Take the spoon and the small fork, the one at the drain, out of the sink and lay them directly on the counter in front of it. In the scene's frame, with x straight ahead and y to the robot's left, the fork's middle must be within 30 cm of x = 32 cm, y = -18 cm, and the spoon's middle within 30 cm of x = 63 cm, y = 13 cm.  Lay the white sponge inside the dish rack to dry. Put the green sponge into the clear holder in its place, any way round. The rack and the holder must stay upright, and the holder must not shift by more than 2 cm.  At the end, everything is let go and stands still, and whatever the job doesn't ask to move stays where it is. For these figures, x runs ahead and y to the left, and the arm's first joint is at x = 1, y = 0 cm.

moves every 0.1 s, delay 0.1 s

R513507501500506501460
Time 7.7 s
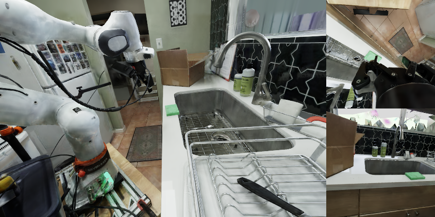C526 R471553421503596529432481571088e380483320

R527513503499513501460
R532515503499515501460
R541520504499518502468
R545521504499520502477
R542517505499518502486
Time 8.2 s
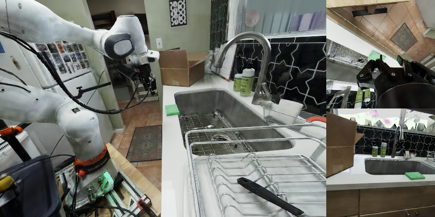C526 R478558421506596528443480580053e383480325

R544516506499519502500
R546516508499520502500
R542513508499518502500
R544515509499519502500
R546517509499520502500
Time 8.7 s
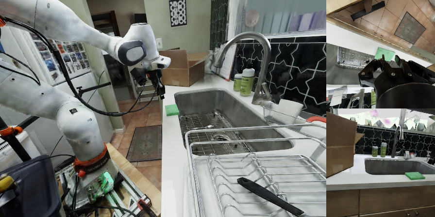C526 R492565421509596526463480591044e392473336

R542515509499518502500
R544516509499518502500
R547517509500520502500
R543515509500518502500
R545517509500519502500
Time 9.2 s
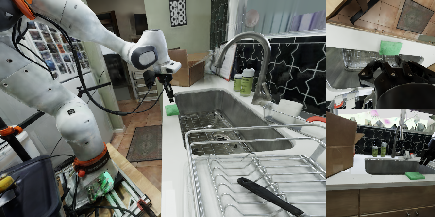C526 R505571422512597522485480597044e402468347

R547518509499520502500
R543516509499518502500
R545518508499518502500
R548520508499519501500
R546518506499517501500
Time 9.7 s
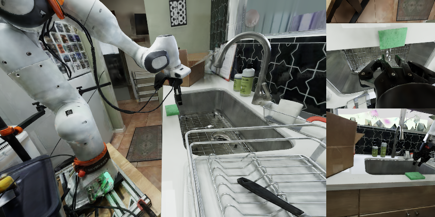C526 R518578424513597519509480598044e415467358

R547521506498517501500
R548523506498518501500
R549525506498518501500
R549528506499517501500
R549531506499516500500
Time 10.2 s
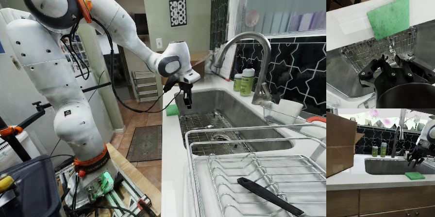C526 R532586425514598514530482594044e429469366

R550532505499516500500
R539524504499512500500
R538525503499511500500
R539526502499511500500
R542530501499511500500
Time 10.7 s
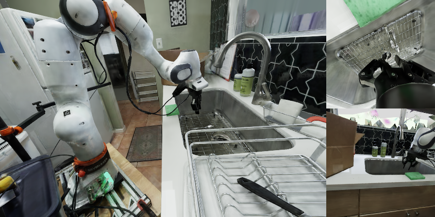C526 R544597426514598511546483587044e443475373

R535523501499509499500
R536527501499508499500
R536530501499508499500
R539534500499508499500
R532527500499506499500
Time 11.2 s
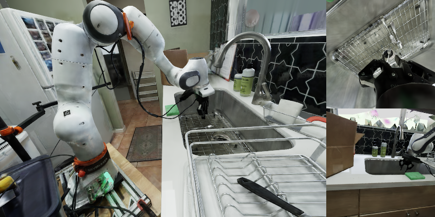C526 R554607426514599509555485582044e453481378

R533530500499506499500
R534531501499507499500
R537535501500508499500
R531528501500506499500
R532530501500506499500
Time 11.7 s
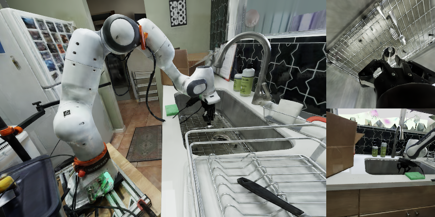C526 R562619425514599506561487578044e463490383

R534532502501507499500
R536533502501507499500
R531528502501506499500
R529526502501506499500
R526522503501506499500
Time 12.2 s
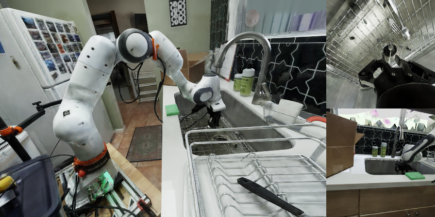C526 R570630424513599505566488574044e471500386

R524519503501505499500
R522516503501504499500
R520514503501504499500
R517511502501504500500
R515509502501503500500
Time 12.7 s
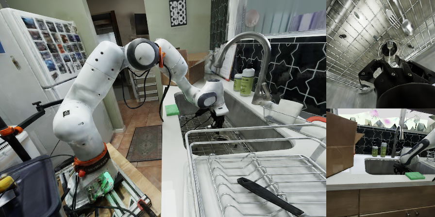C526 R576637424514599504569487571044e475507388

R514508501501503500500
R512508501501503500500
R512508501501503500500
R510506501501503501500
R508503501
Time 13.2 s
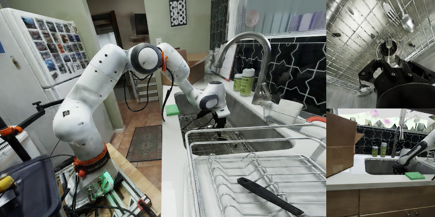C526 R579641424515599504570487570044e478511389

R506501501
R505499501
R504499501
R503499500
R502499500
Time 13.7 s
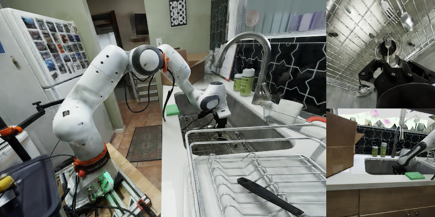C526 R580641424515599504571486569044e478512389

hold
hold
hold
hold
hold
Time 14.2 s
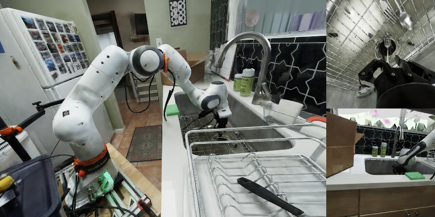C526 R581641424514599504572487568044e479513389

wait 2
R503510502500499499500
R505519505500498499500
R507528505
R508533506
R508531506
R508526506501498498500
R507518505502498498500
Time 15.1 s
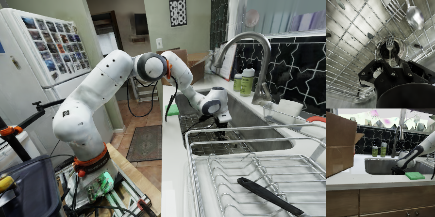C526 R581650424512599503572489569044e481519390

R506512505502498497500
R505506504502498497500
R503503504502498497500
R503501504502498497500
R503501504502498497500
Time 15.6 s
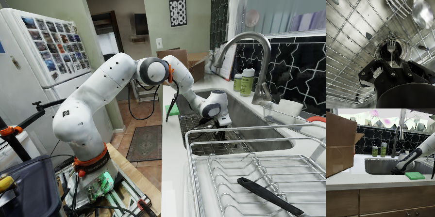C526 R581654425512599503572489569044e482523391

R503501504502498497500
R503501504502498498500
R502501504502498498460
R502501504502498498460
R502501503502498498460
R501501501501499499469
R500501500501499499477
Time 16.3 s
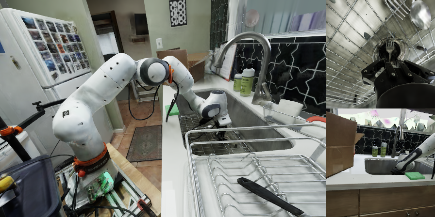C526 R582655426514599504571487570018e482523391

R498498499500499500487
R498498499500500500494
R498498499500500500495
R497498499500500500495
R497498499
R497498499
R497498499
R497498499
R498492497
R498486494
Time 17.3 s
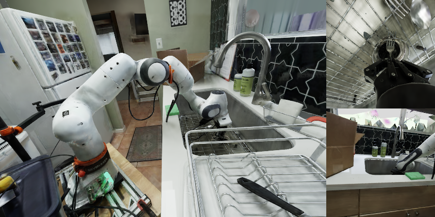C526 R582655426514599505570487570006e483523391

R504483488
R509481483
R509478480
R507476480
R497461484
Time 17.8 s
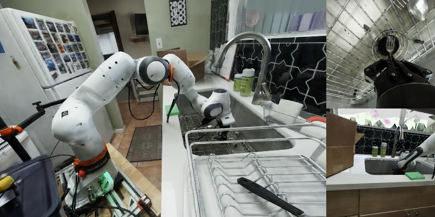C526 R586650421516599505570485570006e483521388

R487446487499500503495
R473435486500503505495
R461429482500505506495
R449431475501510508495
R454451477501508507495
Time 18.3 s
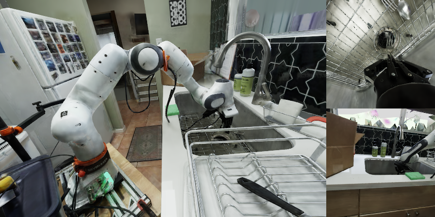C526 R585633418517598507572483568006e478509385

R449455475501511507495
R445456474502514508495
R440451472502517509495
R437444471503518509495
R450455479502514507495
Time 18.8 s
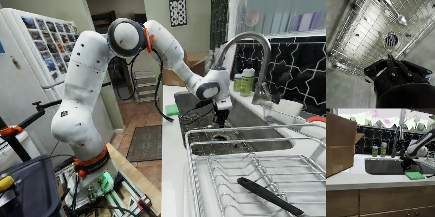C526 R572617410512599509581485557006e466492379

R449454479503514507495
R447454478503515507495
R443449475504517508495
R439444473504518508495
R437440473505519508495
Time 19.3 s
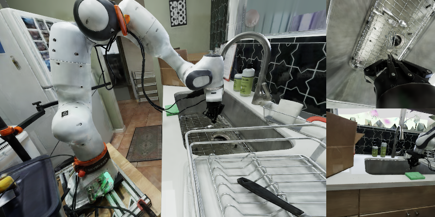C526 R557601402508599512590488542006e451478372

R434442473505519508495
R431445472505518508495
R433456474504516507495
R437466476502514506495
R441474477501513505495
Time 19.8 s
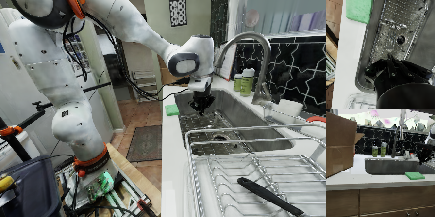C526 R537583394504598518597492523006e429469360

R442483479500511505495
R442490479500510504495
R443494480500509504495
R443499480500509504495
R444503482500508503495
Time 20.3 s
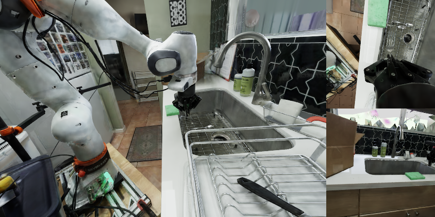C526 R519580389502598521599495513006e411467351

R448505483499507503495
R460502486499506502495
R473507489499505501495
R483511491498504501495
R490514492498504500495
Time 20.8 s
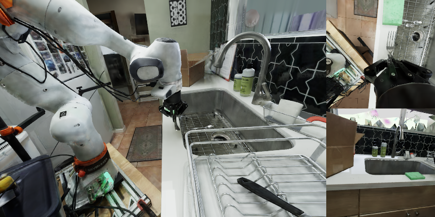C526 R504583385500597523600498508006e399469346

R495515493498504500495
R498512494498504500495
R500510495498503500495
R501508495498503500495
R502508496499503500495
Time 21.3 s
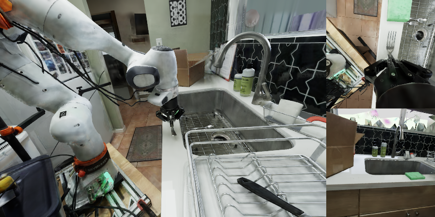C526 R501589385500597522600498507006e398469345

R502509496499503501495
R502508496499503501495
R503505497499503501526
R504502497499503500526
R504500498499503500525
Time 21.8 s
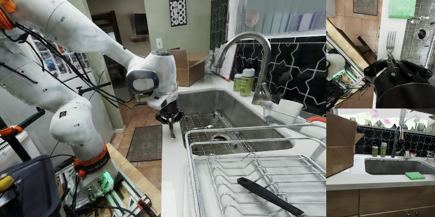C526 R500592384500598521600498507011e399469346

R504499498500502500516
R504499498500502501507
R504499498
R503499498
R503499498
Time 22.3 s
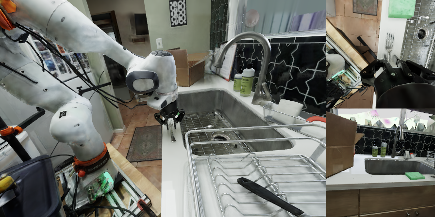C526 R500592384501598522600498506032e399469346

R503499499
R503499500
R502499501
hold
hold
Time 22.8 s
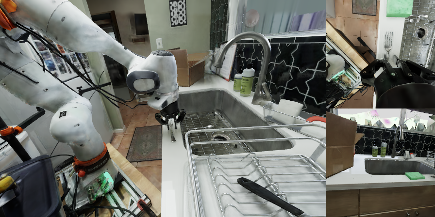C526 R501592383501598522600498504032e400469346

hold
hold
hold
hold
hold
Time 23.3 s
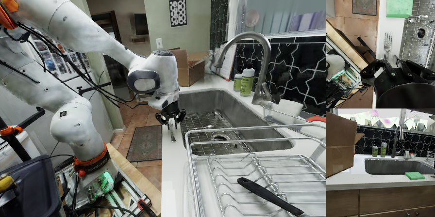C526 R501592384500598522600498505032e400469346

hold
hold
hold
hold
hold
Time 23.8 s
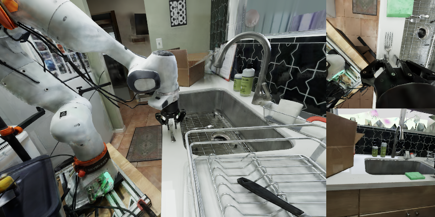C526 R501592383500598521600499505032e400469346

R498491499500500500518
R496483498500500499518
R502467508499496499515
R507454517499491498506
R515462529498486497500
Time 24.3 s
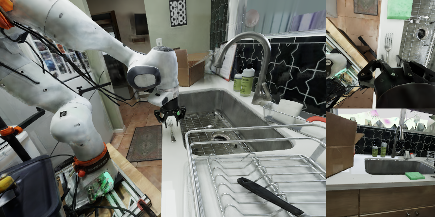C526 R501587384499598521600500507050e399469345

R520477538498482496500
R518493535498482497500
R520505536497480499500
R524510537496479499500
R524510534497481499500
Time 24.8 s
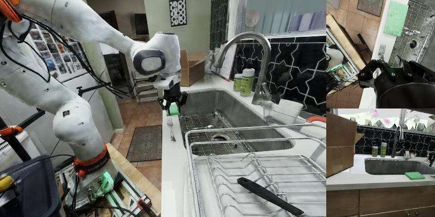C526 R506578396499598519597496526049e402469346

R527510538497480498500
R529510540497478498500
R527509537498480497500
R528509539498479497500
R529510541498478497500
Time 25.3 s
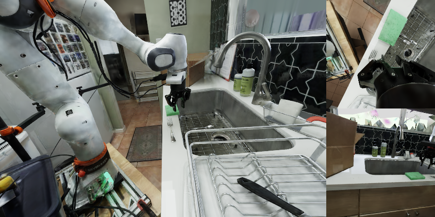C526 R513580408497599514588496548049e415467354

R526509537498481497500
R527510540498480497500
R528510542498478497500
R526509538498480498500
R527511540498479498500
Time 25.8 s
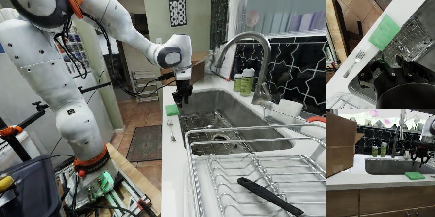C526 R521581421498599511574495567049e425468362

R528512541497478498500
R524512537497480499500
R526515538497480499500
R528518538497479499500
R527519535498480499500
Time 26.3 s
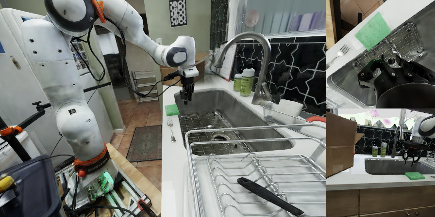C526 R530583433499600507557495582049e435472372

R529524534498480499500
R530528534498479499500
R531531533498479499500
R533536531498480499500
R534541528498482499500
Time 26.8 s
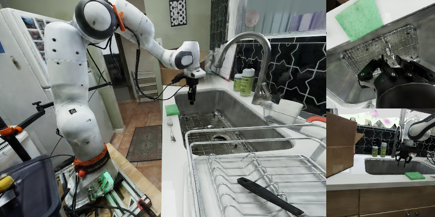C526 R539590443500600503538497593049e446478381

R534544526499483499500
R527535521500487499500
R528537519501488499500
R529539516501488499500
R532543515502488498500
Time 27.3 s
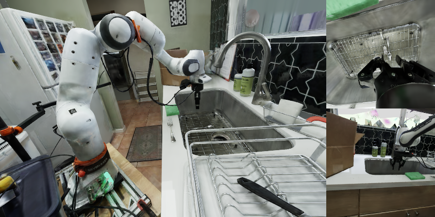C526 R548602449500600499523501597049e456488389

R527537513502490498500
R527540513502491498500
R527542513502490499500
R528544514503490498500
R525539513503491499500
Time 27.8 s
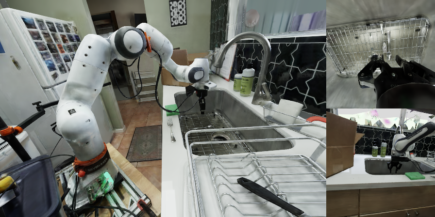C526 R556614450500600497514502599049e464497394

R524537512503492499500
R522532512503493499500
R520528512503493498500
R517525511503493498500
R515523511504494498500
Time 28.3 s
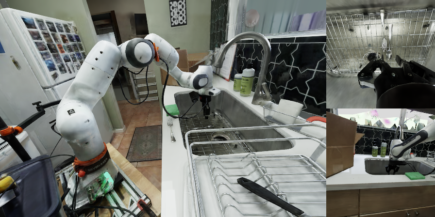C526 R562624451501600496507504600049e470506397

R513520510504495499500
R511518510504495499500
R511517509504495499500
R510517509504495499500
R509517509504496499500
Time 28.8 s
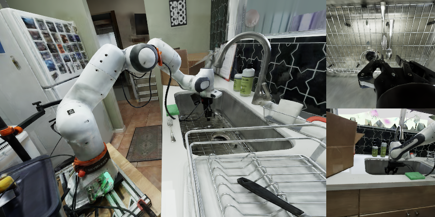C526 R565628452502600496504504600049e472510398

R508515508504496499500
R507513508504497499500
R505510508504497499500
R504509508504497499500
R504508508504497499500
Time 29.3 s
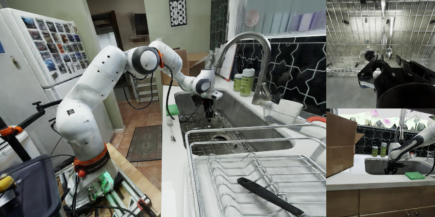C526 R567630452502600496503504600049e473513398

R503508507504497499500
R503508505503498500500
R502506503
R501503502
R500500502
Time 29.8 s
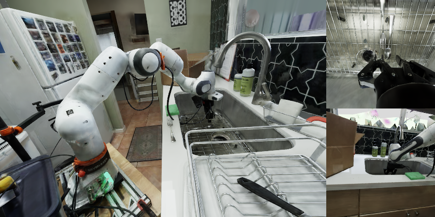C526 R568633453502600499501501600049e474514397

R499499502
R499498501
hold
hold
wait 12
R488508501499501501467
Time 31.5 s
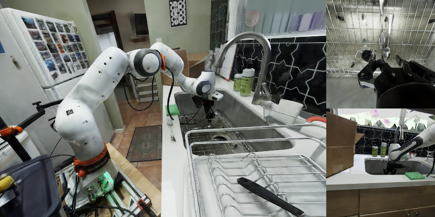C526 R568632454503600500501500600049e474514398

R477517503499502502467
R468526503499503502470
R466531502500503502479
R476523501500503500489
R483520499
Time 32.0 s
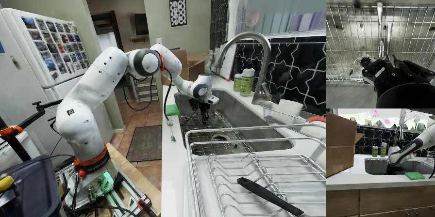C526 R559639455498600499502501600018e473514399

R488518498501503498500
R492516498501502498500
R495516498501502498500
R498513500501502498500
R500511501502501497500
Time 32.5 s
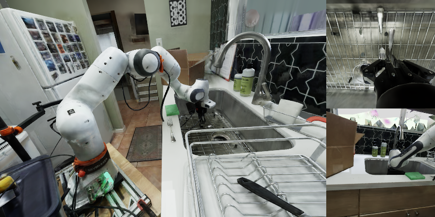C526 R555645454497600498503502600017e473514400

R501509502502501497500
R501508502501501497500
R500507501
R500506501
R500506501
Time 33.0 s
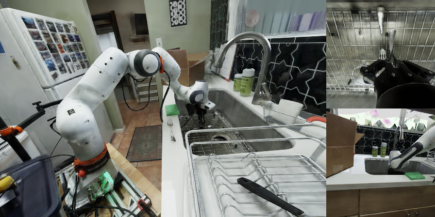C526 R554647454498600498503502600017e473515400

R501505502
R501505502501501498483
R502504502501501498483
R502504502501501498486
R501504502501501498495
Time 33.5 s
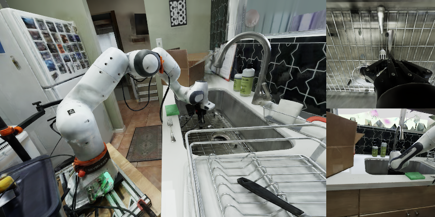C526 R554647454498600499503501600002e473515400

R500504500
R499504500
R498504499
R498504499
R498504499
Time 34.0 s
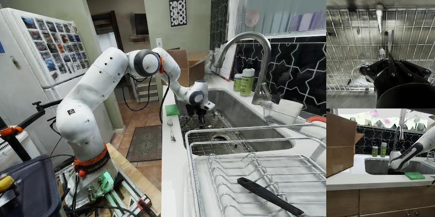C526 R555647454500600500504500600000e473515400

R497504499
R497504499
R496500498
R495495497
R496490498
R497485499
R498485499
R498486499
R497488498
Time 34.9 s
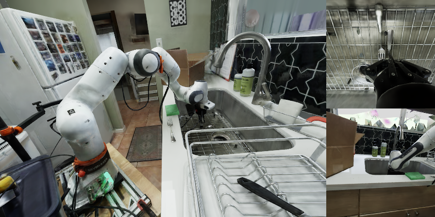C526 R555646455500600500504500600000e473514400

R496490497
R496491497
R496492497
R496494497
R496496498
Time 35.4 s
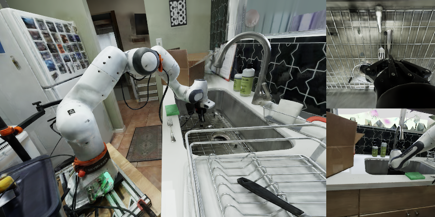C526 R555644455501600500504500600000e472513400

R498498498
hold
hold
R501502500
R501502501
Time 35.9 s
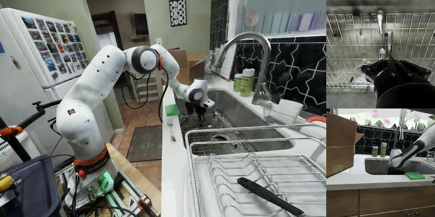C526 R554643454499600499504501600000e472512400

R501502501
R501502501
R501502501
R501502501
R501501501
R501501501
R502501500
R502501500
R502501500
R502501500
R502501500
R502501501
R502501501
R502500501
R502500501
R503503502500498500514
R503506503500496500511
R503510502500496500509
R502512502501496500500
R502510502501497500500
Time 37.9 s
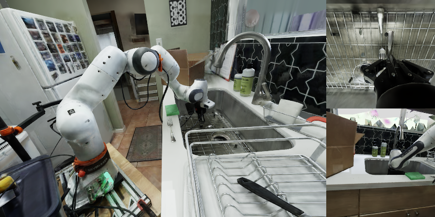C526 R554645454499600499503501600011e472513400

R502509502
R502508503
R502507503
R502507503
R502506502
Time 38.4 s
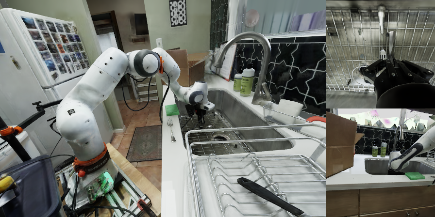C526 R554648454499600498502502600012e473515400

R501506502
R501506502
R501507502
R501507502
R501507502
R500507501
R499507501
R498506500
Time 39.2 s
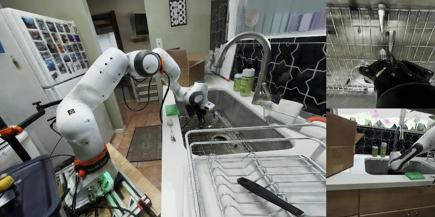C526 R554648454500600499501501600011e473515401

R498506500
R498506500
R498506500
R498506501
R498506501
R498506501
R498506501
R498506501
R498506501
R498506501
R498506501
R498506501
R498506501
R498506501
R498506501
R498501501
R498497501
R498497501
R498497501
R499499502
R499500502
R499502502
R499503502
R498504502
R498505501
R498505501
R498505501
R498505501
R498505501
R498505501
R498505501
R498505501
R498505501
R498505501
R498505501
R498507501
R498508501
R498508501501500500489
R498508501501500500488
R498508501501500500491
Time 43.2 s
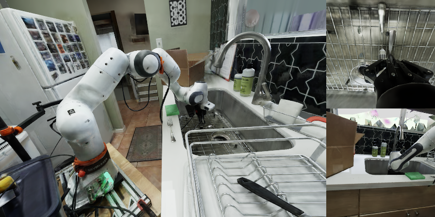C526 R555648454500600499501501600007e473515400

R498505501501500500495
R498505501501500500495
R498505501
R498505501
R498505501
R498506501
R498505501
R498505501
R498505501
R498505501
R498505501
R498505501
R498505501
R498505501
R498505501
R498501500
R499497500
R498493499
R497488499
R498483500
R499478500
R499479500
R499479500
R498481500
R497483499
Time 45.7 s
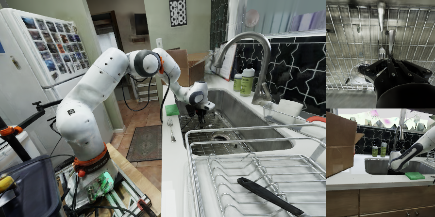C526 R555647454501600500500500600005e473515400

R497483499
R497483499
R496485498
R494489497
R493494496
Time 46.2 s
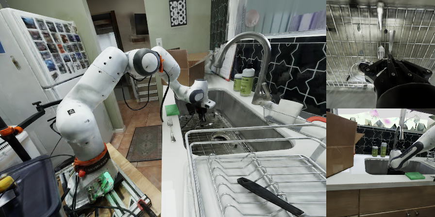C526 R556644455501600500500500600005e473514400

R493498497
R496501498
R498502500
R500502500
hold
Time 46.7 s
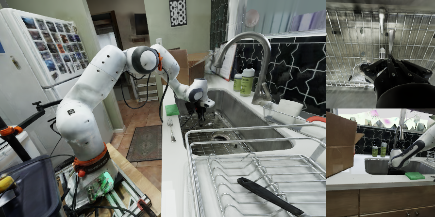C526 R554643454500600500500500600005e472512399

R501501501
R501501502
R501501502
R501501502
R502501501
R502501501
R502501501
R502501501
R502501501
R502501501
R502501501
R497479504500508500496
R491457506500516500495
R485438508499524500496
R479425507498527500496
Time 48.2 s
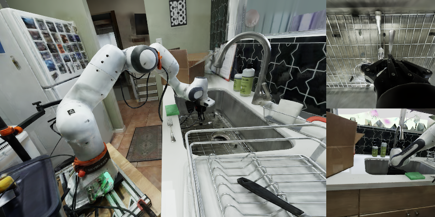C526 R554639456499600501508499600005e470509399

R473422505498529500496
R469426502498530500496
R466431500498530500495
R465436499498530500496
R465439500498531500496
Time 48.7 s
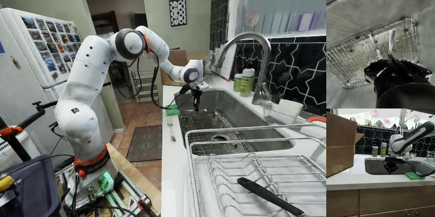C526 R548612462500600501540499591005e459496398

R465441501498531500495
R464444502498531500495
R464446503498530500495
R461453504498530500495
R460458505498530499495
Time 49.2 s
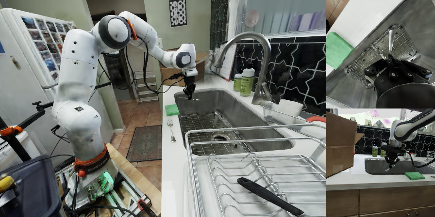C526 R537590467499600501570500571005e449486395

R457469507498530499495
R456477508497529499495
R466486503497523498495
R466494503497521498496
R465499503497522498495
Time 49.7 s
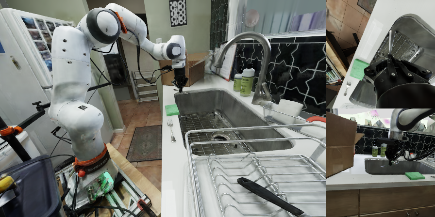C526 R522579474498600501589501546005e441481392

R466501503497520498495
R463504506497520498495
R462506507497521497495
R463507507498520497495
R473514503498516497495
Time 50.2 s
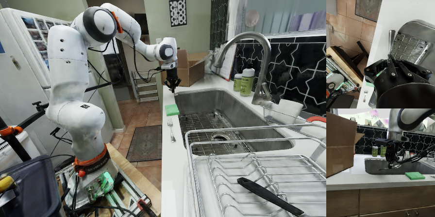C526 R508581480497600499597503524005e436479392

R484518499499511496495
R494520496500508496495
R498519495500506496495
R500517497500505496495
R500515499500504496495
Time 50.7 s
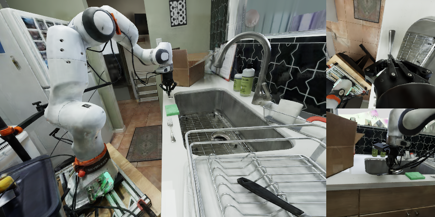C526 R502586481496600498599504514005e435479393

R500514500501504496495
R500513501501503496495
R500513501501503496495
R500513501500503496495
R500510501500503497527
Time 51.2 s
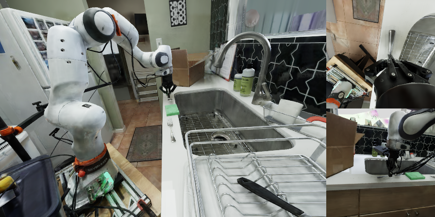C526 R501590480497600498599503512005e435479394

R501507501500503497527
R502505501501503496526
R503504502501503496517
R502504501501502497508
R502504501500502497500
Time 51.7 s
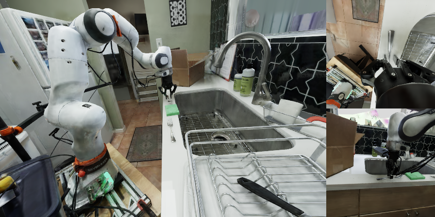C526 R500592481497600498599503511032e435480394

R501503500500502497500
R501502499
hold
hold
R501499499
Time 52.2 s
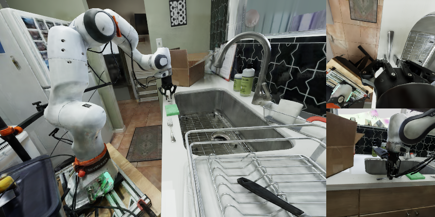C526 R501593481500600498600500509032e434480394

R501498499
R501498499
R501498499
R501498499
R501498499
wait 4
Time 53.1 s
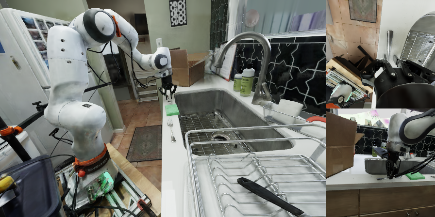C526 R501592481500600499600500509032e434479394

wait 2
R498493498
R497486496
R501466486500497500500
R504449476499495501500
R510452465499490501508
R514462458499486501508
R516476456499483501506
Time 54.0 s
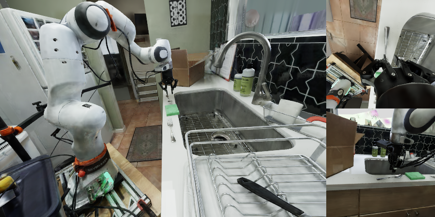C526 R504580476502600499599498514037e432476388

R517490454498482502540
R517496454497480502540
R516498457498481501540
R517498458498480501537
R517496458499480501528
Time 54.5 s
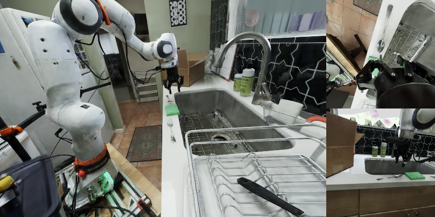C526 R513575459502600498594499535064e431473379

R518496460499481501520
R519496460499480500511
R520496459500480500500
R519496462500480500500
R520496462500480499500
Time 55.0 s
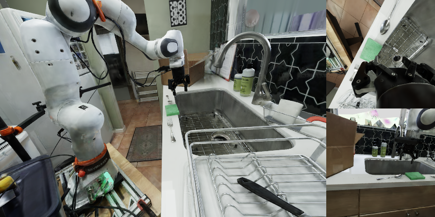C526 R521574444502600496583500556088e431471373

R522496462500480499500
R521497464500481499500
R523497463501480499500
R525496462501480498500
R525496463500480498500
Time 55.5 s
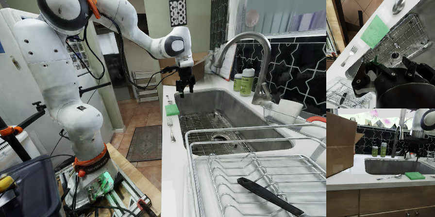C526 R529573429503600496568501573088e431470369

R527495464500480498500
R528495465500480497500
R530495466500481497500
R533495466500481496500
R535494467499481496500
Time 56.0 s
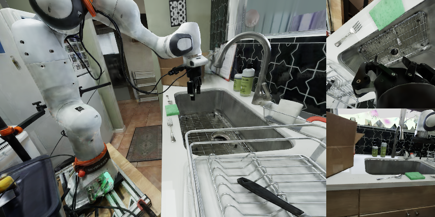C526 R539571414506600497549500587088e431470365

R537493468499481496500
R530494479499486496500
R534494481499486496500
R538494482499486495500
R545493478499484495500
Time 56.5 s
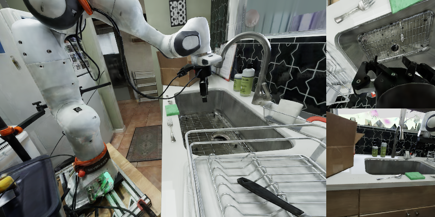C526 R548569402511599498532498595088e432470364

R539496483499488496500
R542496484500488496500
R545496486500488495500
R551494484500486494500
R543496488500489495500
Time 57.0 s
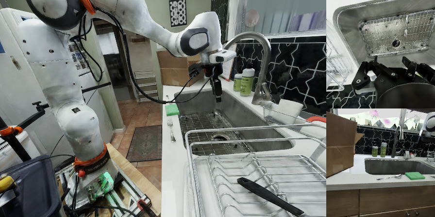C526 R559566393517599500516498599088e436471365

R545496489500489494500
R548495490500489493500
R554494488500488492500
R546495491500491494500
R548495490499491494500
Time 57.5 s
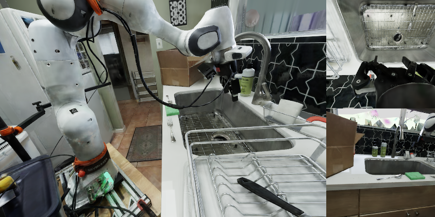C526 R572564387524597503503497600088e441473367

R551495491499490493500
R556493491500488492500
R547496494500491493500
R549496494500491493500
R552496495500490492500
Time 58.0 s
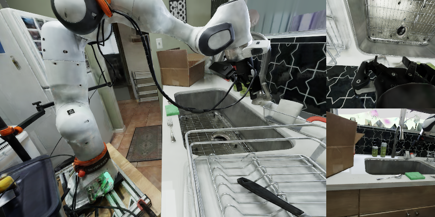C526 R585561381531595505492497600088e448476369

R557495493500488491500
R548497495500490493500
R550498495500491493500
R553498496500490492500
R559497496501489491500
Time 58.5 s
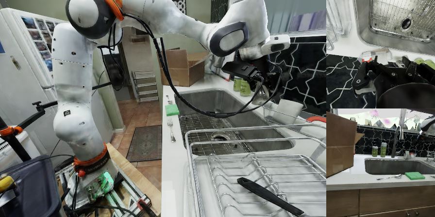C526 R599558377538592509482498598088e456480370

R550500497501491493500
R552506500501492494500
R555511505500492494500
R558513509501492494500
R550513509501493495500
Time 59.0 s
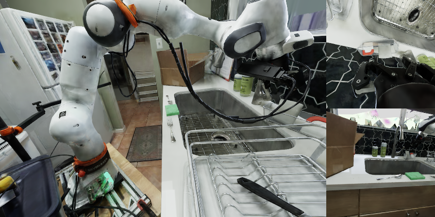C526 R613557374544589513473500596088e465487369

R545517511501494497500
R538517513501495498500
R533517515501496499500
R529516515502497500500
R524514514502497500500
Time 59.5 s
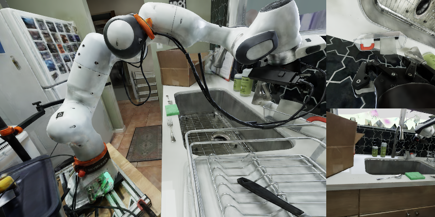C526 R624561375547587513469502595088e474497370

R521512512502497500500
R518511511502498501500
R517511511503498501500
R516511511503498501500
R516512511503498501500
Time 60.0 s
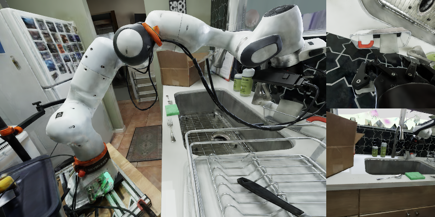C526 R629564377548587513468503595088e479502370

R513510510503499501500
R510509510503499501500
R508507509503499501500
R506506509503499502500
R506506508503499502500
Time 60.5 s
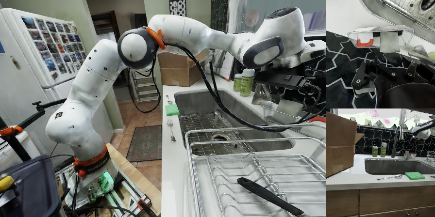C526 R631565378548587513468503595088e481505370

R505506508503499502500
R506505506
R505503505
R504500503
R502498502
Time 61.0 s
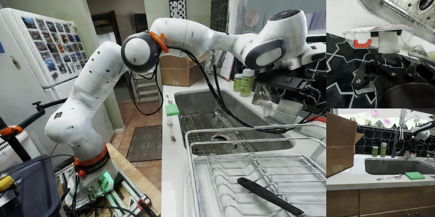C526 R633567379546587516467500594088e482508370

R500497501
R499498500
R498499500
R498500499
R498500499
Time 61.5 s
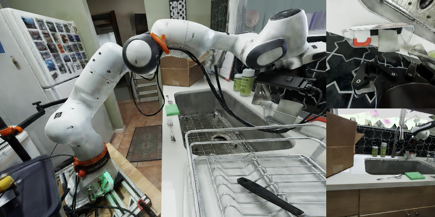C526 R633567380547587516467500594088e483509369

R498500499
R498500500
R498500500
R498500500
R498500500
R498500500
R498500500
R498500500
R498500500
R498500500
R498500500
R497507498500498500500
R496514497500495500500
R497519497500495499500
R499521498500496499500
R502518498500498498500
R504515499500498497500
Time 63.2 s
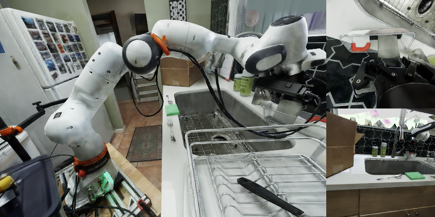C526 R631573379544588517464499593088e483509369

R505512499500498496500
R506510498500498496500
R506508497500499496500
R506505497499499496500
R506503497499499496500
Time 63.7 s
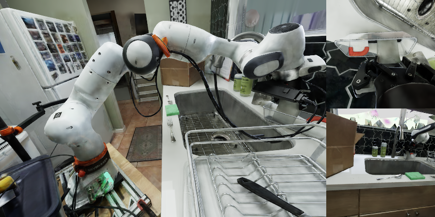C526 R630577379543588518464498593088e483509369

R506501497499499496500
R506500498499499496460
R506500498499499496460
R506499498499498496463
R505500499500499497472
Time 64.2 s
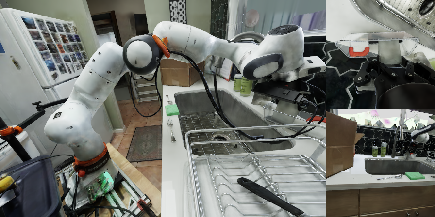C526 R631578379544588518464499593072e483509369

R503501499500499498480
R502501499500500499480
R501501499500500500480
hold
hold
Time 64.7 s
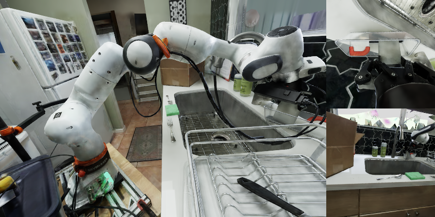C526 R632577379546587518463500593069e483508369

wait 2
R498495499
R495490498
R494477498
R493465498
R492450497
R490440496
R484437484499502504490
R479437472498504505490
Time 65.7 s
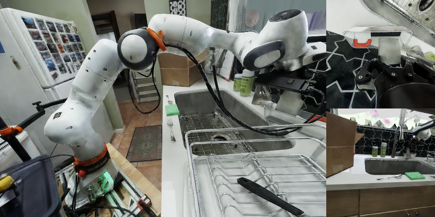C526 R631564378548585520462500593069e480504368

R474450463497506506490
R472462460497508507490
R470472460497509508490
R474485471497507507490
R472489470497507508490
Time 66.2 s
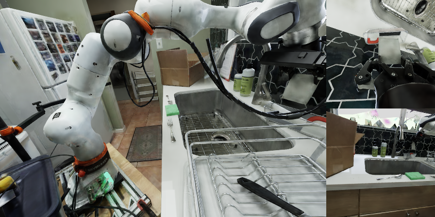C526 R625546367546587516467500594068e475496364

R470491467498508509490
R466490461498509510490
R471491468498508509490
R469492466498508509490
R467494465498509510490
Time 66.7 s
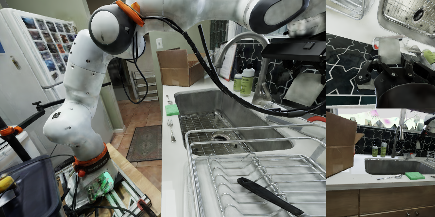C526 R618542355541590512473499596068e471492362

R464495460497510511490
R470496468498509509490
R470496467498509510490
R468497465498510511490
R465497460497511512490
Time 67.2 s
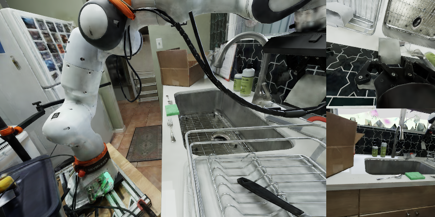C526 R610541344534594509480498598068e468489359

R471497467497509509490
R471496467498509509490
R468496465498510510490
R465496460498511511490
R471496467497509509490
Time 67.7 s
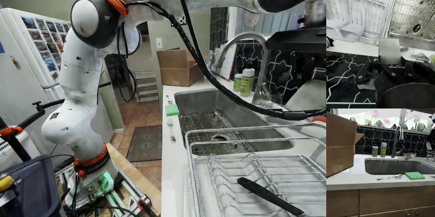C526 R601541332526597506488497599068e467487357

R471495466497509509490
R469496465497510510490
R466496461497511512490
R473495468497510509490
R474500467497509510490
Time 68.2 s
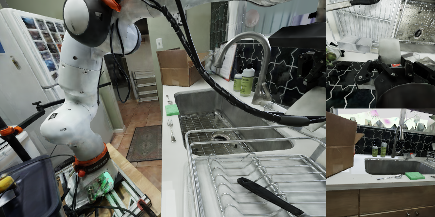C526 R592542319517599503496497600068e466487354

R474506467497509511490
R471511463497509513490
R479509470496508510490
R484519475496507510490
R488528480496505511490
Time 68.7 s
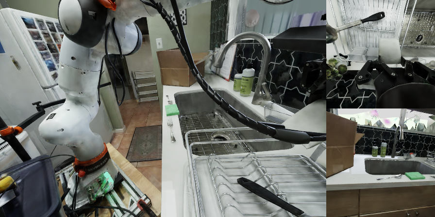C526 R583546309507600504502496600068e467487351

R488538482496504512490
R490530484496504510490
R491532486496503509490
R491534488496503508490
R491536489496502507490
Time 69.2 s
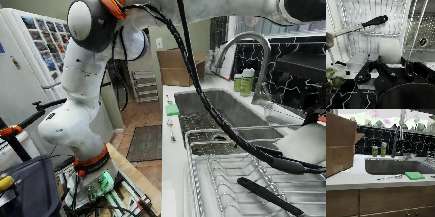C526 R581559306498600503505497600068e471491350

R493530489496502506490
R496527490496502504490
R498523491496501503490
R499520492496501503490
R499517493496501502490
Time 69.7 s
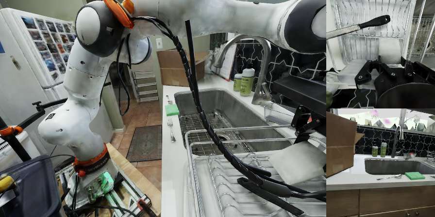C526 R578571305492600504506497600068e473494350

R500514493496501502490
R500511493496501501490
R500509493496501501490
R500508493496501501490
R500508493496501501490
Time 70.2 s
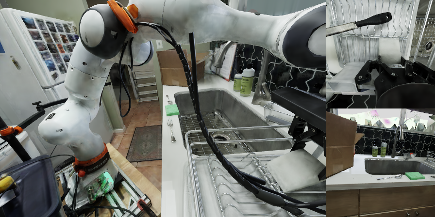C526 R578576305490599503506497600068e475495350

R500509493496501501490
R500506493496501501490
R500503493496501501520
R500501493497501501520
R500500493497501501520
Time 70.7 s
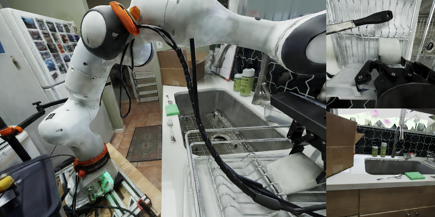C526 R578579305490599503506497600072e475496350

R500500493497501501513
R500500493497501501500
R500499493497501501500
R501499494497502501500
R502499496
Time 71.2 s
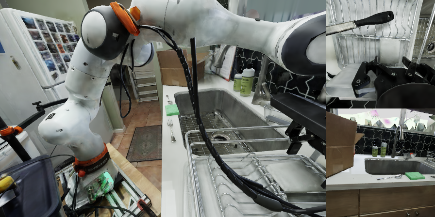C526 R577579304489599502505499600088e475496350

R503499498
R503499499
R503499499
hold
hold
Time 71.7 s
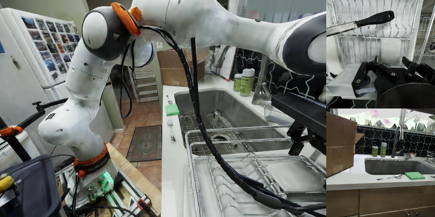C526 R578579303489599501507500600088e475496350

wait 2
R498499501
R498499501
R498499501
R498499502
R498499502
R498499502
R498499502
R498499502
R498499502
R499499501
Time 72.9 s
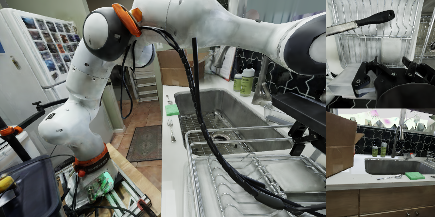C526 R578579303489599500507501600088e476497350

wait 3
R497490501
R495480502
R493457503500499497500
R493437503500499495500
R488427511499497495500
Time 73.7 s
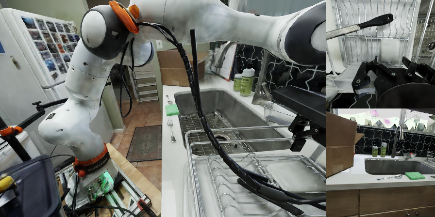C526 R578573303489599500507501600088e474495350

R482425519499496496500
R478447531498493499500
R475470539497490501500
R473491544496489504500
R477503535497492504500
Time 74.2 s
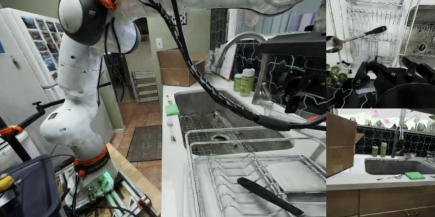C526 R573549311493600496499504600088e464485353

R476508535497491504500
R474508536497491504500
R472506540497489504500
R476504535498491502500
R476504537498491502500
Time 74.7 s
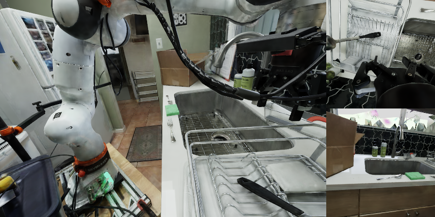C526 R566550324486598489487509599088e458480358

R474504538498490502500
R473505542497489503500
R477505535498491502500
R476504536497490502500
R474504537497489503500
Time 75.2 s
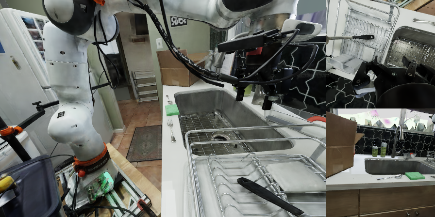C526 R559550337483597483475512596088e451477361

R472504541497488504500
R476504534498491503500
R476503535497491503500
R474503535497490503500
R472503540496489504500
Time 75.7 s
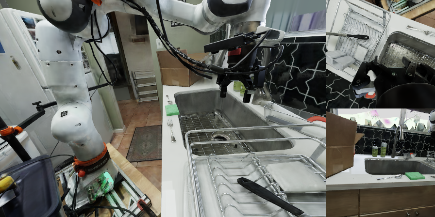C526 R552550350481595477462514591088e446474363

R476503533497491503500
R476503534497490503500
R475504535496489503500
R473504539496488504500
R477503532497491503500
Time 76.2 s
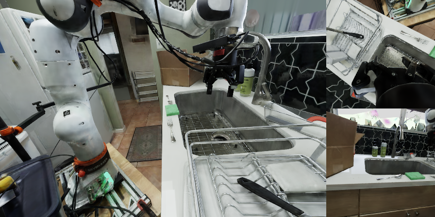C526 R545550364479593470450516585088e442473365

R477503533497490503500
R476503533496490503500
R474503538496488504500
R478503531497490503500
R478504532496490503500
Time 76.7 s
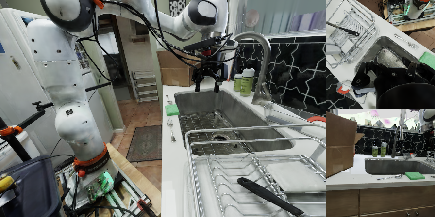C526 R538551378478590463439517577088e440472368

R477505533496489503500
R475506537495488504500
R479505531496490503500
R480507532496489503500
R481509533496488504500
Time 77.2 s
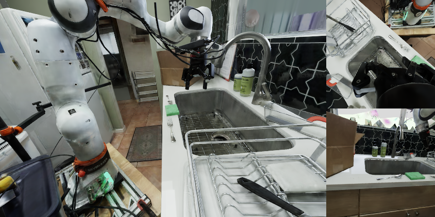C526 R530551391479587456429517568088e438473371

R480512537495487505500
R484511530496489504500
R485514532495488505500
R486515533495487505500
R485516538494485506500
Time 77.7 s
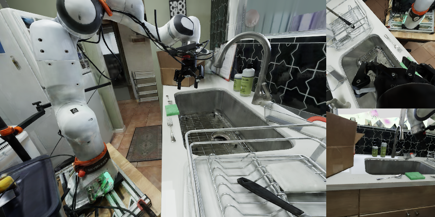C526 R523554403480584449420516558088e438473375

R489513532495487505500
R490514534495486505500
R491516535495485506500
R489518539495483507500
R493515531496486506500
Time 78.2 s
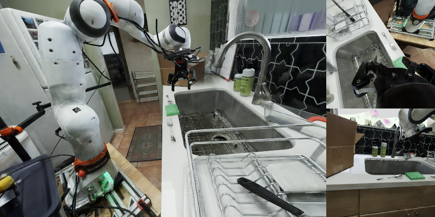C526 R517559415484579441411515544088e439476381

R493517533496486506500
R493519534495485506500
R491521539495483507500
R489524543494482507500
R489526544494481508500
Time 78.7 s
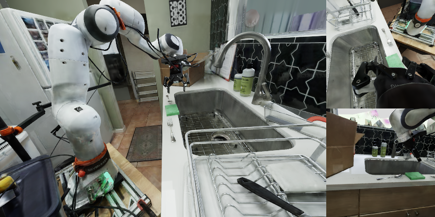C526 R512565427490575434404511527088e441479389

R490526541494482507500
R495520531495487506500
R496517527496489506500
R498514524497490505500
R498512522498490505500
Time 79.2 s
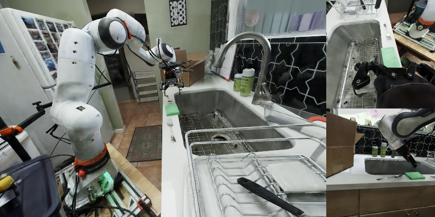C526 R507573439497569428401506510088e443485398

R498511521498491504500
R497510518498492504500
R498509516498493504500
R498509514498494504500
R499509514499494503500
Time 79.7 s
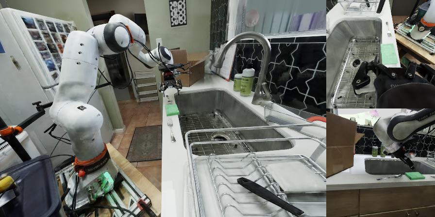C526 R506576444501567426400504502088e444489402

R499509513499494503500
R499508513499494503500
R499506511499495503500
R500505509500496503500
R500504507500497502500
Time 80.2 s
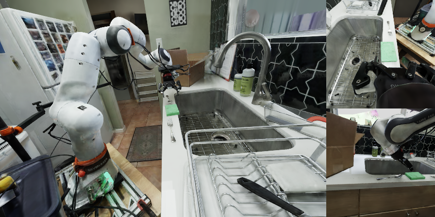C526 R505578447503566425400502498088e444490404

R501503505500498502500
R501503505
R501503505500498502500
R501504504
R500503503
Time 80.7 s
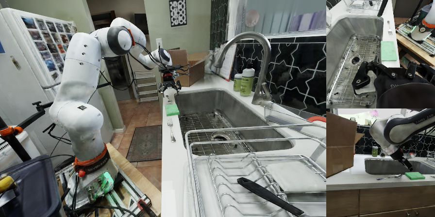C526 R505578448503566425400501497088e444491405

R500502501
hold
hold
hold
hold
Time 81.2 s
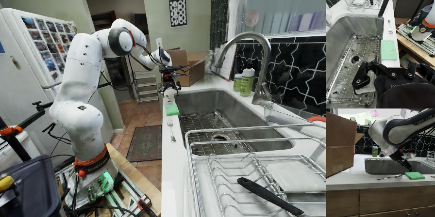C526 R505579448503566425400500496088e444492406

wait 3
R497509495500498500500
R495519490500496500500
R496527485500496500500
R497532481501496499500
R499531480502497499500
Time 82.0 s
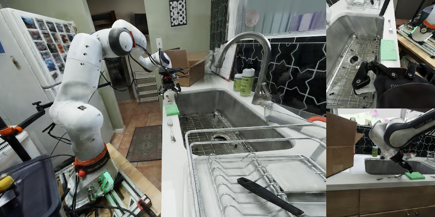C526 R504583447504565424400499494088e445492406

R499527480502498499500
R498520482503499498500
R498515485503500498500
R497510488503500497500
R497507491503500497500
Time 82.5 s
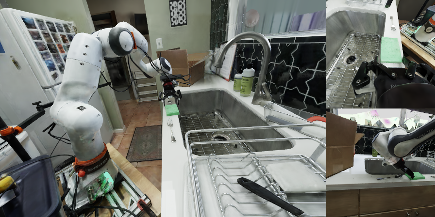C526 R505591442504564423400497492088e445492405

R497505492504500497500
R497505493504500497500
R497504493503500497500
R498504494503501497500
R498504495503501497460
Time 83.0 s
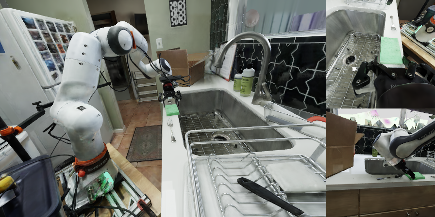C526 R504592440504564424400497492088e445491404

R499504496503501497460
R499503496503500497460
R499503496503500497468
R498503495503500497477
R498503496502500498477
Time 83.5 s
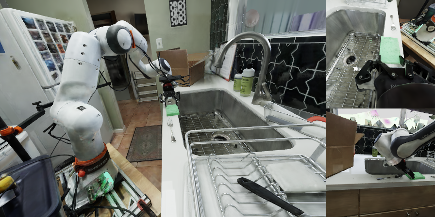C526 R504592440505566425400499492067e445490403

R499503496501501499477
R499503498
R500503500
R500503501
R500502502
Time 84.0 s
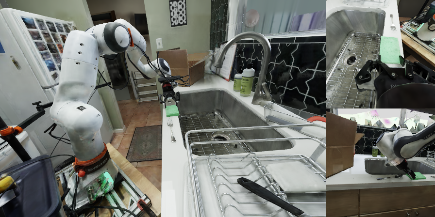C526 R504593439506566426400501492067e443488401

R500479499
R500456497502501500490
R506443486507505497490
R510434475512509494490
R513442465516512493490
R514455459519514492490
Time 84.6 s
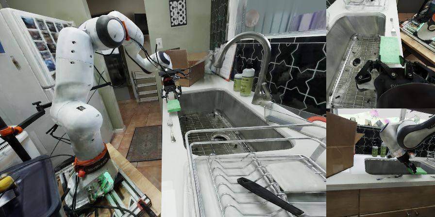C526 R508581436507571430400507497067e440482395

R514469459520514491490
R514478460520514490490
R514481462520514490490
R514482464520514490490
R516480465520514490490
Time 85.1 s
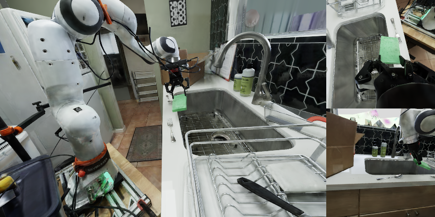C526 R518570421506585448403518518067e433472376

R519479466520513490490
R512483476515509493490
R514484478515509493490
R518484480515510493490
R517486484513508494490
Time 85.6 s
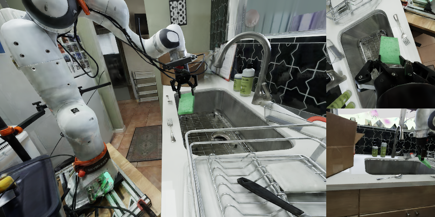C526 R526565409511594466410523537067e425468364

R522485480513509493490
R526484479514509493490
R525484481513508494490
R529483480513508494490
R532483480513507493490
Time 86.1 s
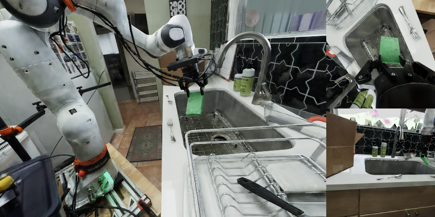C526 R536562400516597481419524553067e422468358

R533484482513507493490
R536484481513506494490
R538484481512506494490
R541483481512505494490
R532486487508503496490
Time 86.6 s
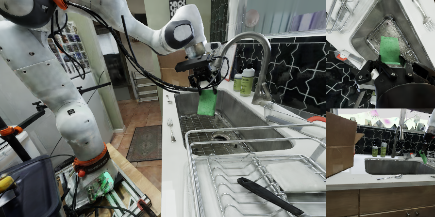C526 R548558391524597495429522567067e422468355

R535487488507503496490
R541487489508503495490
R549486487509504494490
R541488489506502496490
R543488488506503496490
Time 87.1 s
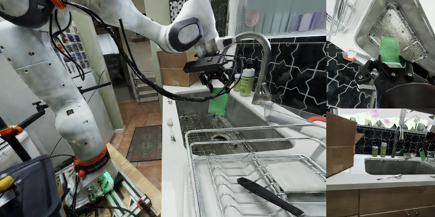C526 R559554384532595505436517575067e424468355

R546487489507503495490
R551485487508504494490
R543488490505502495490
R544488489505502495490
R547487490507502495490
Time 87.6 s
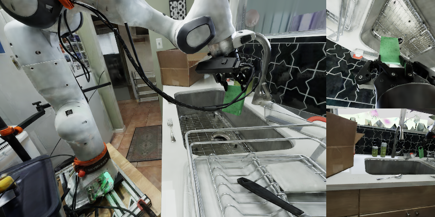C526 R571552378539591512445512582067e430469357

R552486488508503494490
R544488491505501495490
R547490493504501495490
R550491496505501495490
R556490496506502495490
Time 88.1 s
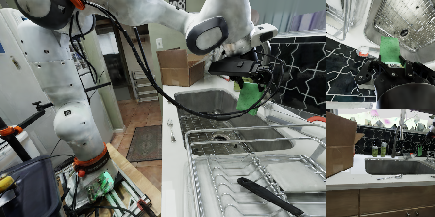C526 R583549371545587519452506588067e438471360

R547492498504500496490
R550495501503499496490
R553497505503498497490
R559497507503498497490
R549498509502497498490
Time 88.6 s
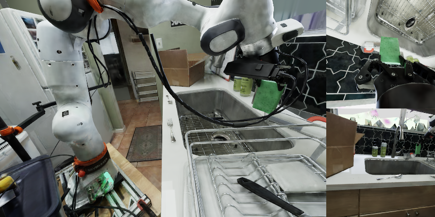C526 R597547366552583521459502591067e448475364

R550502513502496499490
R552504518502495500490
R554504520502494500490
R547503519501494500490
R543505519500494500490
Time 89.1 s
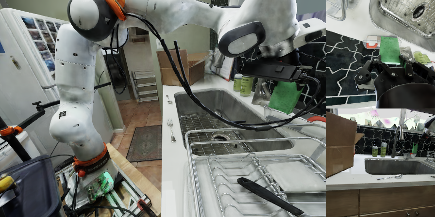C526 R612549366554581522462501593067e460483367

R538504520500493501490
R534503521501494501490
R531502521502494501490
R527502520502494502490
R523502520502494502490
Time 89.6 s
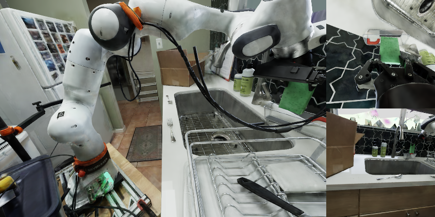C526 R622551367555581521461502592067e469490368

R520501519502495502490
R518501520502495502490
R517501520502495502490
R517502520502495502490
R513501519502494501490
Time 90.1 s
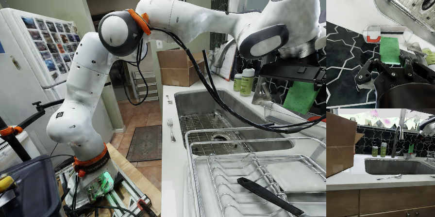C526 R627551367555581521461502592067e473495368

R510501518502494501490
R507501518502494502490
R506500518502494502490
R505499518502494502490
R505497515501495501490
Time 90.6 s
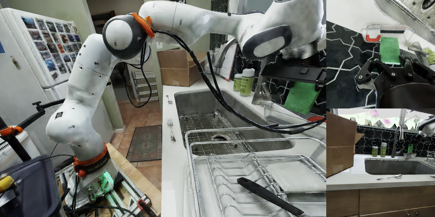C526 R629553369554581523460501592067e476497367

R505495511500496500490
R504493507
R502493504
R501495501
R499498499
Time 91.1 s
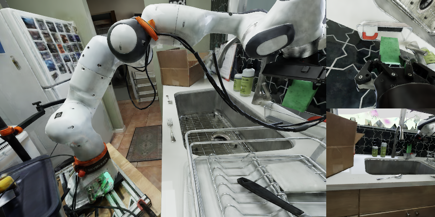C526 R631552372552582525457500590067e478500367

hold
R498501499
R498501500
R498501500
R498501500
R498501500
R498501500
R498501500
R498501500
hold
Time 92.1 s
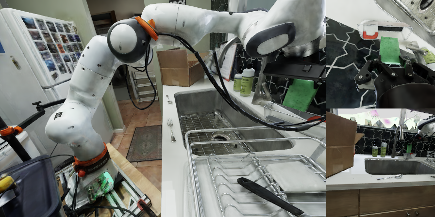C526 R631552372552581525457500590067e478500367

hold
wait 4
R500506498
R502513496499501501490
R503522496
R506529498
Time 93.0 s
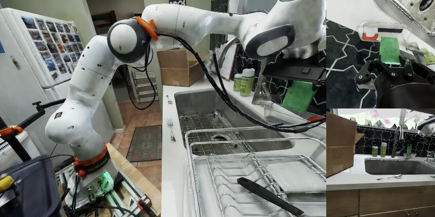C526 R630554372551582525457500590067e478500367

R508531499
R510532499
R510528498
R509523497
R508518496
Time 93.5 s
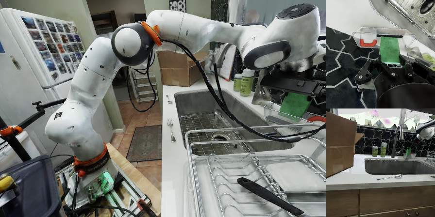C526 R630565372550583525457499590067e479502368

R507514495
R507510495
R506508495
R506506495
R506504495
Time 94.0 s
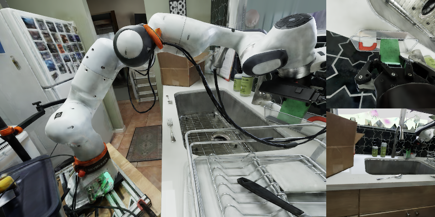C526 R630569372550583524457499590067e480503368

R506503496500501498521
R506502496500501498521
R506501496500501498521
R506501496500501498514
R506502496500501498506
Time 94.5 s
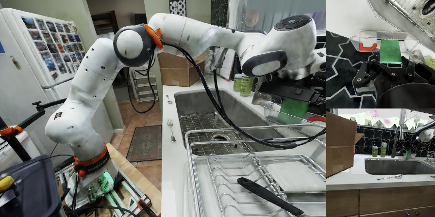C526 R630569372550583524457500590085e480503368

R504502497
R503503499
R502502500
hold
hold
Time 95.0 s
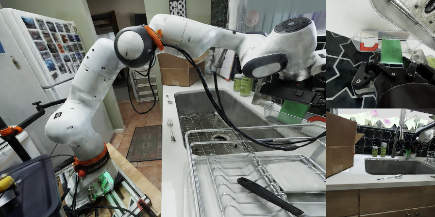C526 R631570371552582524458500591088e480503368

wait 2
R497489498
R492479496
R487467494
R481459492
R474449490
R467445489500499503500
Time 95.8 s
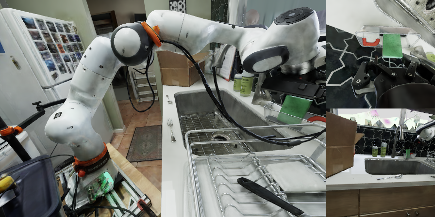C526 R631562370555580524458501591088e478501367

R462441489499499505500
R459439489499500506500
R465458493500501506500
R472479496500501506500
R478498498500501506500
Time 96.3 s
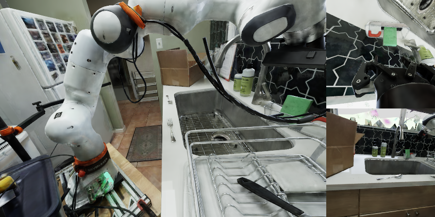C526 R625539366556579525456502590088e471492365

R483508498499501506500
R485509498499502506500
R486506498499501505500
R488502499499501504500
R491499499
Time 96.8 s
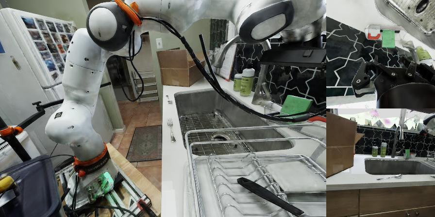C526 R622540366553581525457501590088e469490365

R494497499
R497498500
hold
hold
R502502500
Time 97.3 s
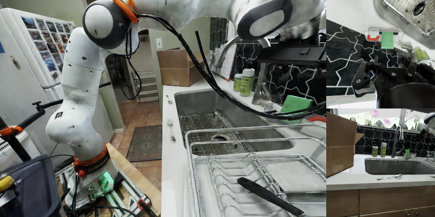C526 R620540366551582524457500590088e467488365

R502501500
R502500500
R502500500
R502500500
R502500500
R502500500
R502500500
R502500500
R502500500
R502500500
R502500500
R502500500
R502500500
R502500500
R502500499
R502500499
R502500499
R502500499
R502500500
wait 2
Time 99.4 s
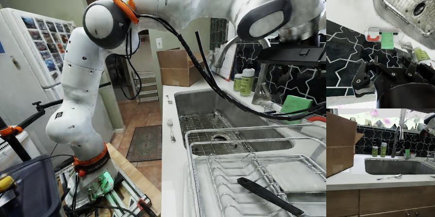C526 R620540366552582524457500590088e467488365

hold
hold
hold
hold
hold
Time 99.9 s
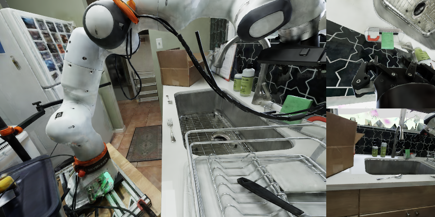C526 R620540366552582524457500591088e467488365

done
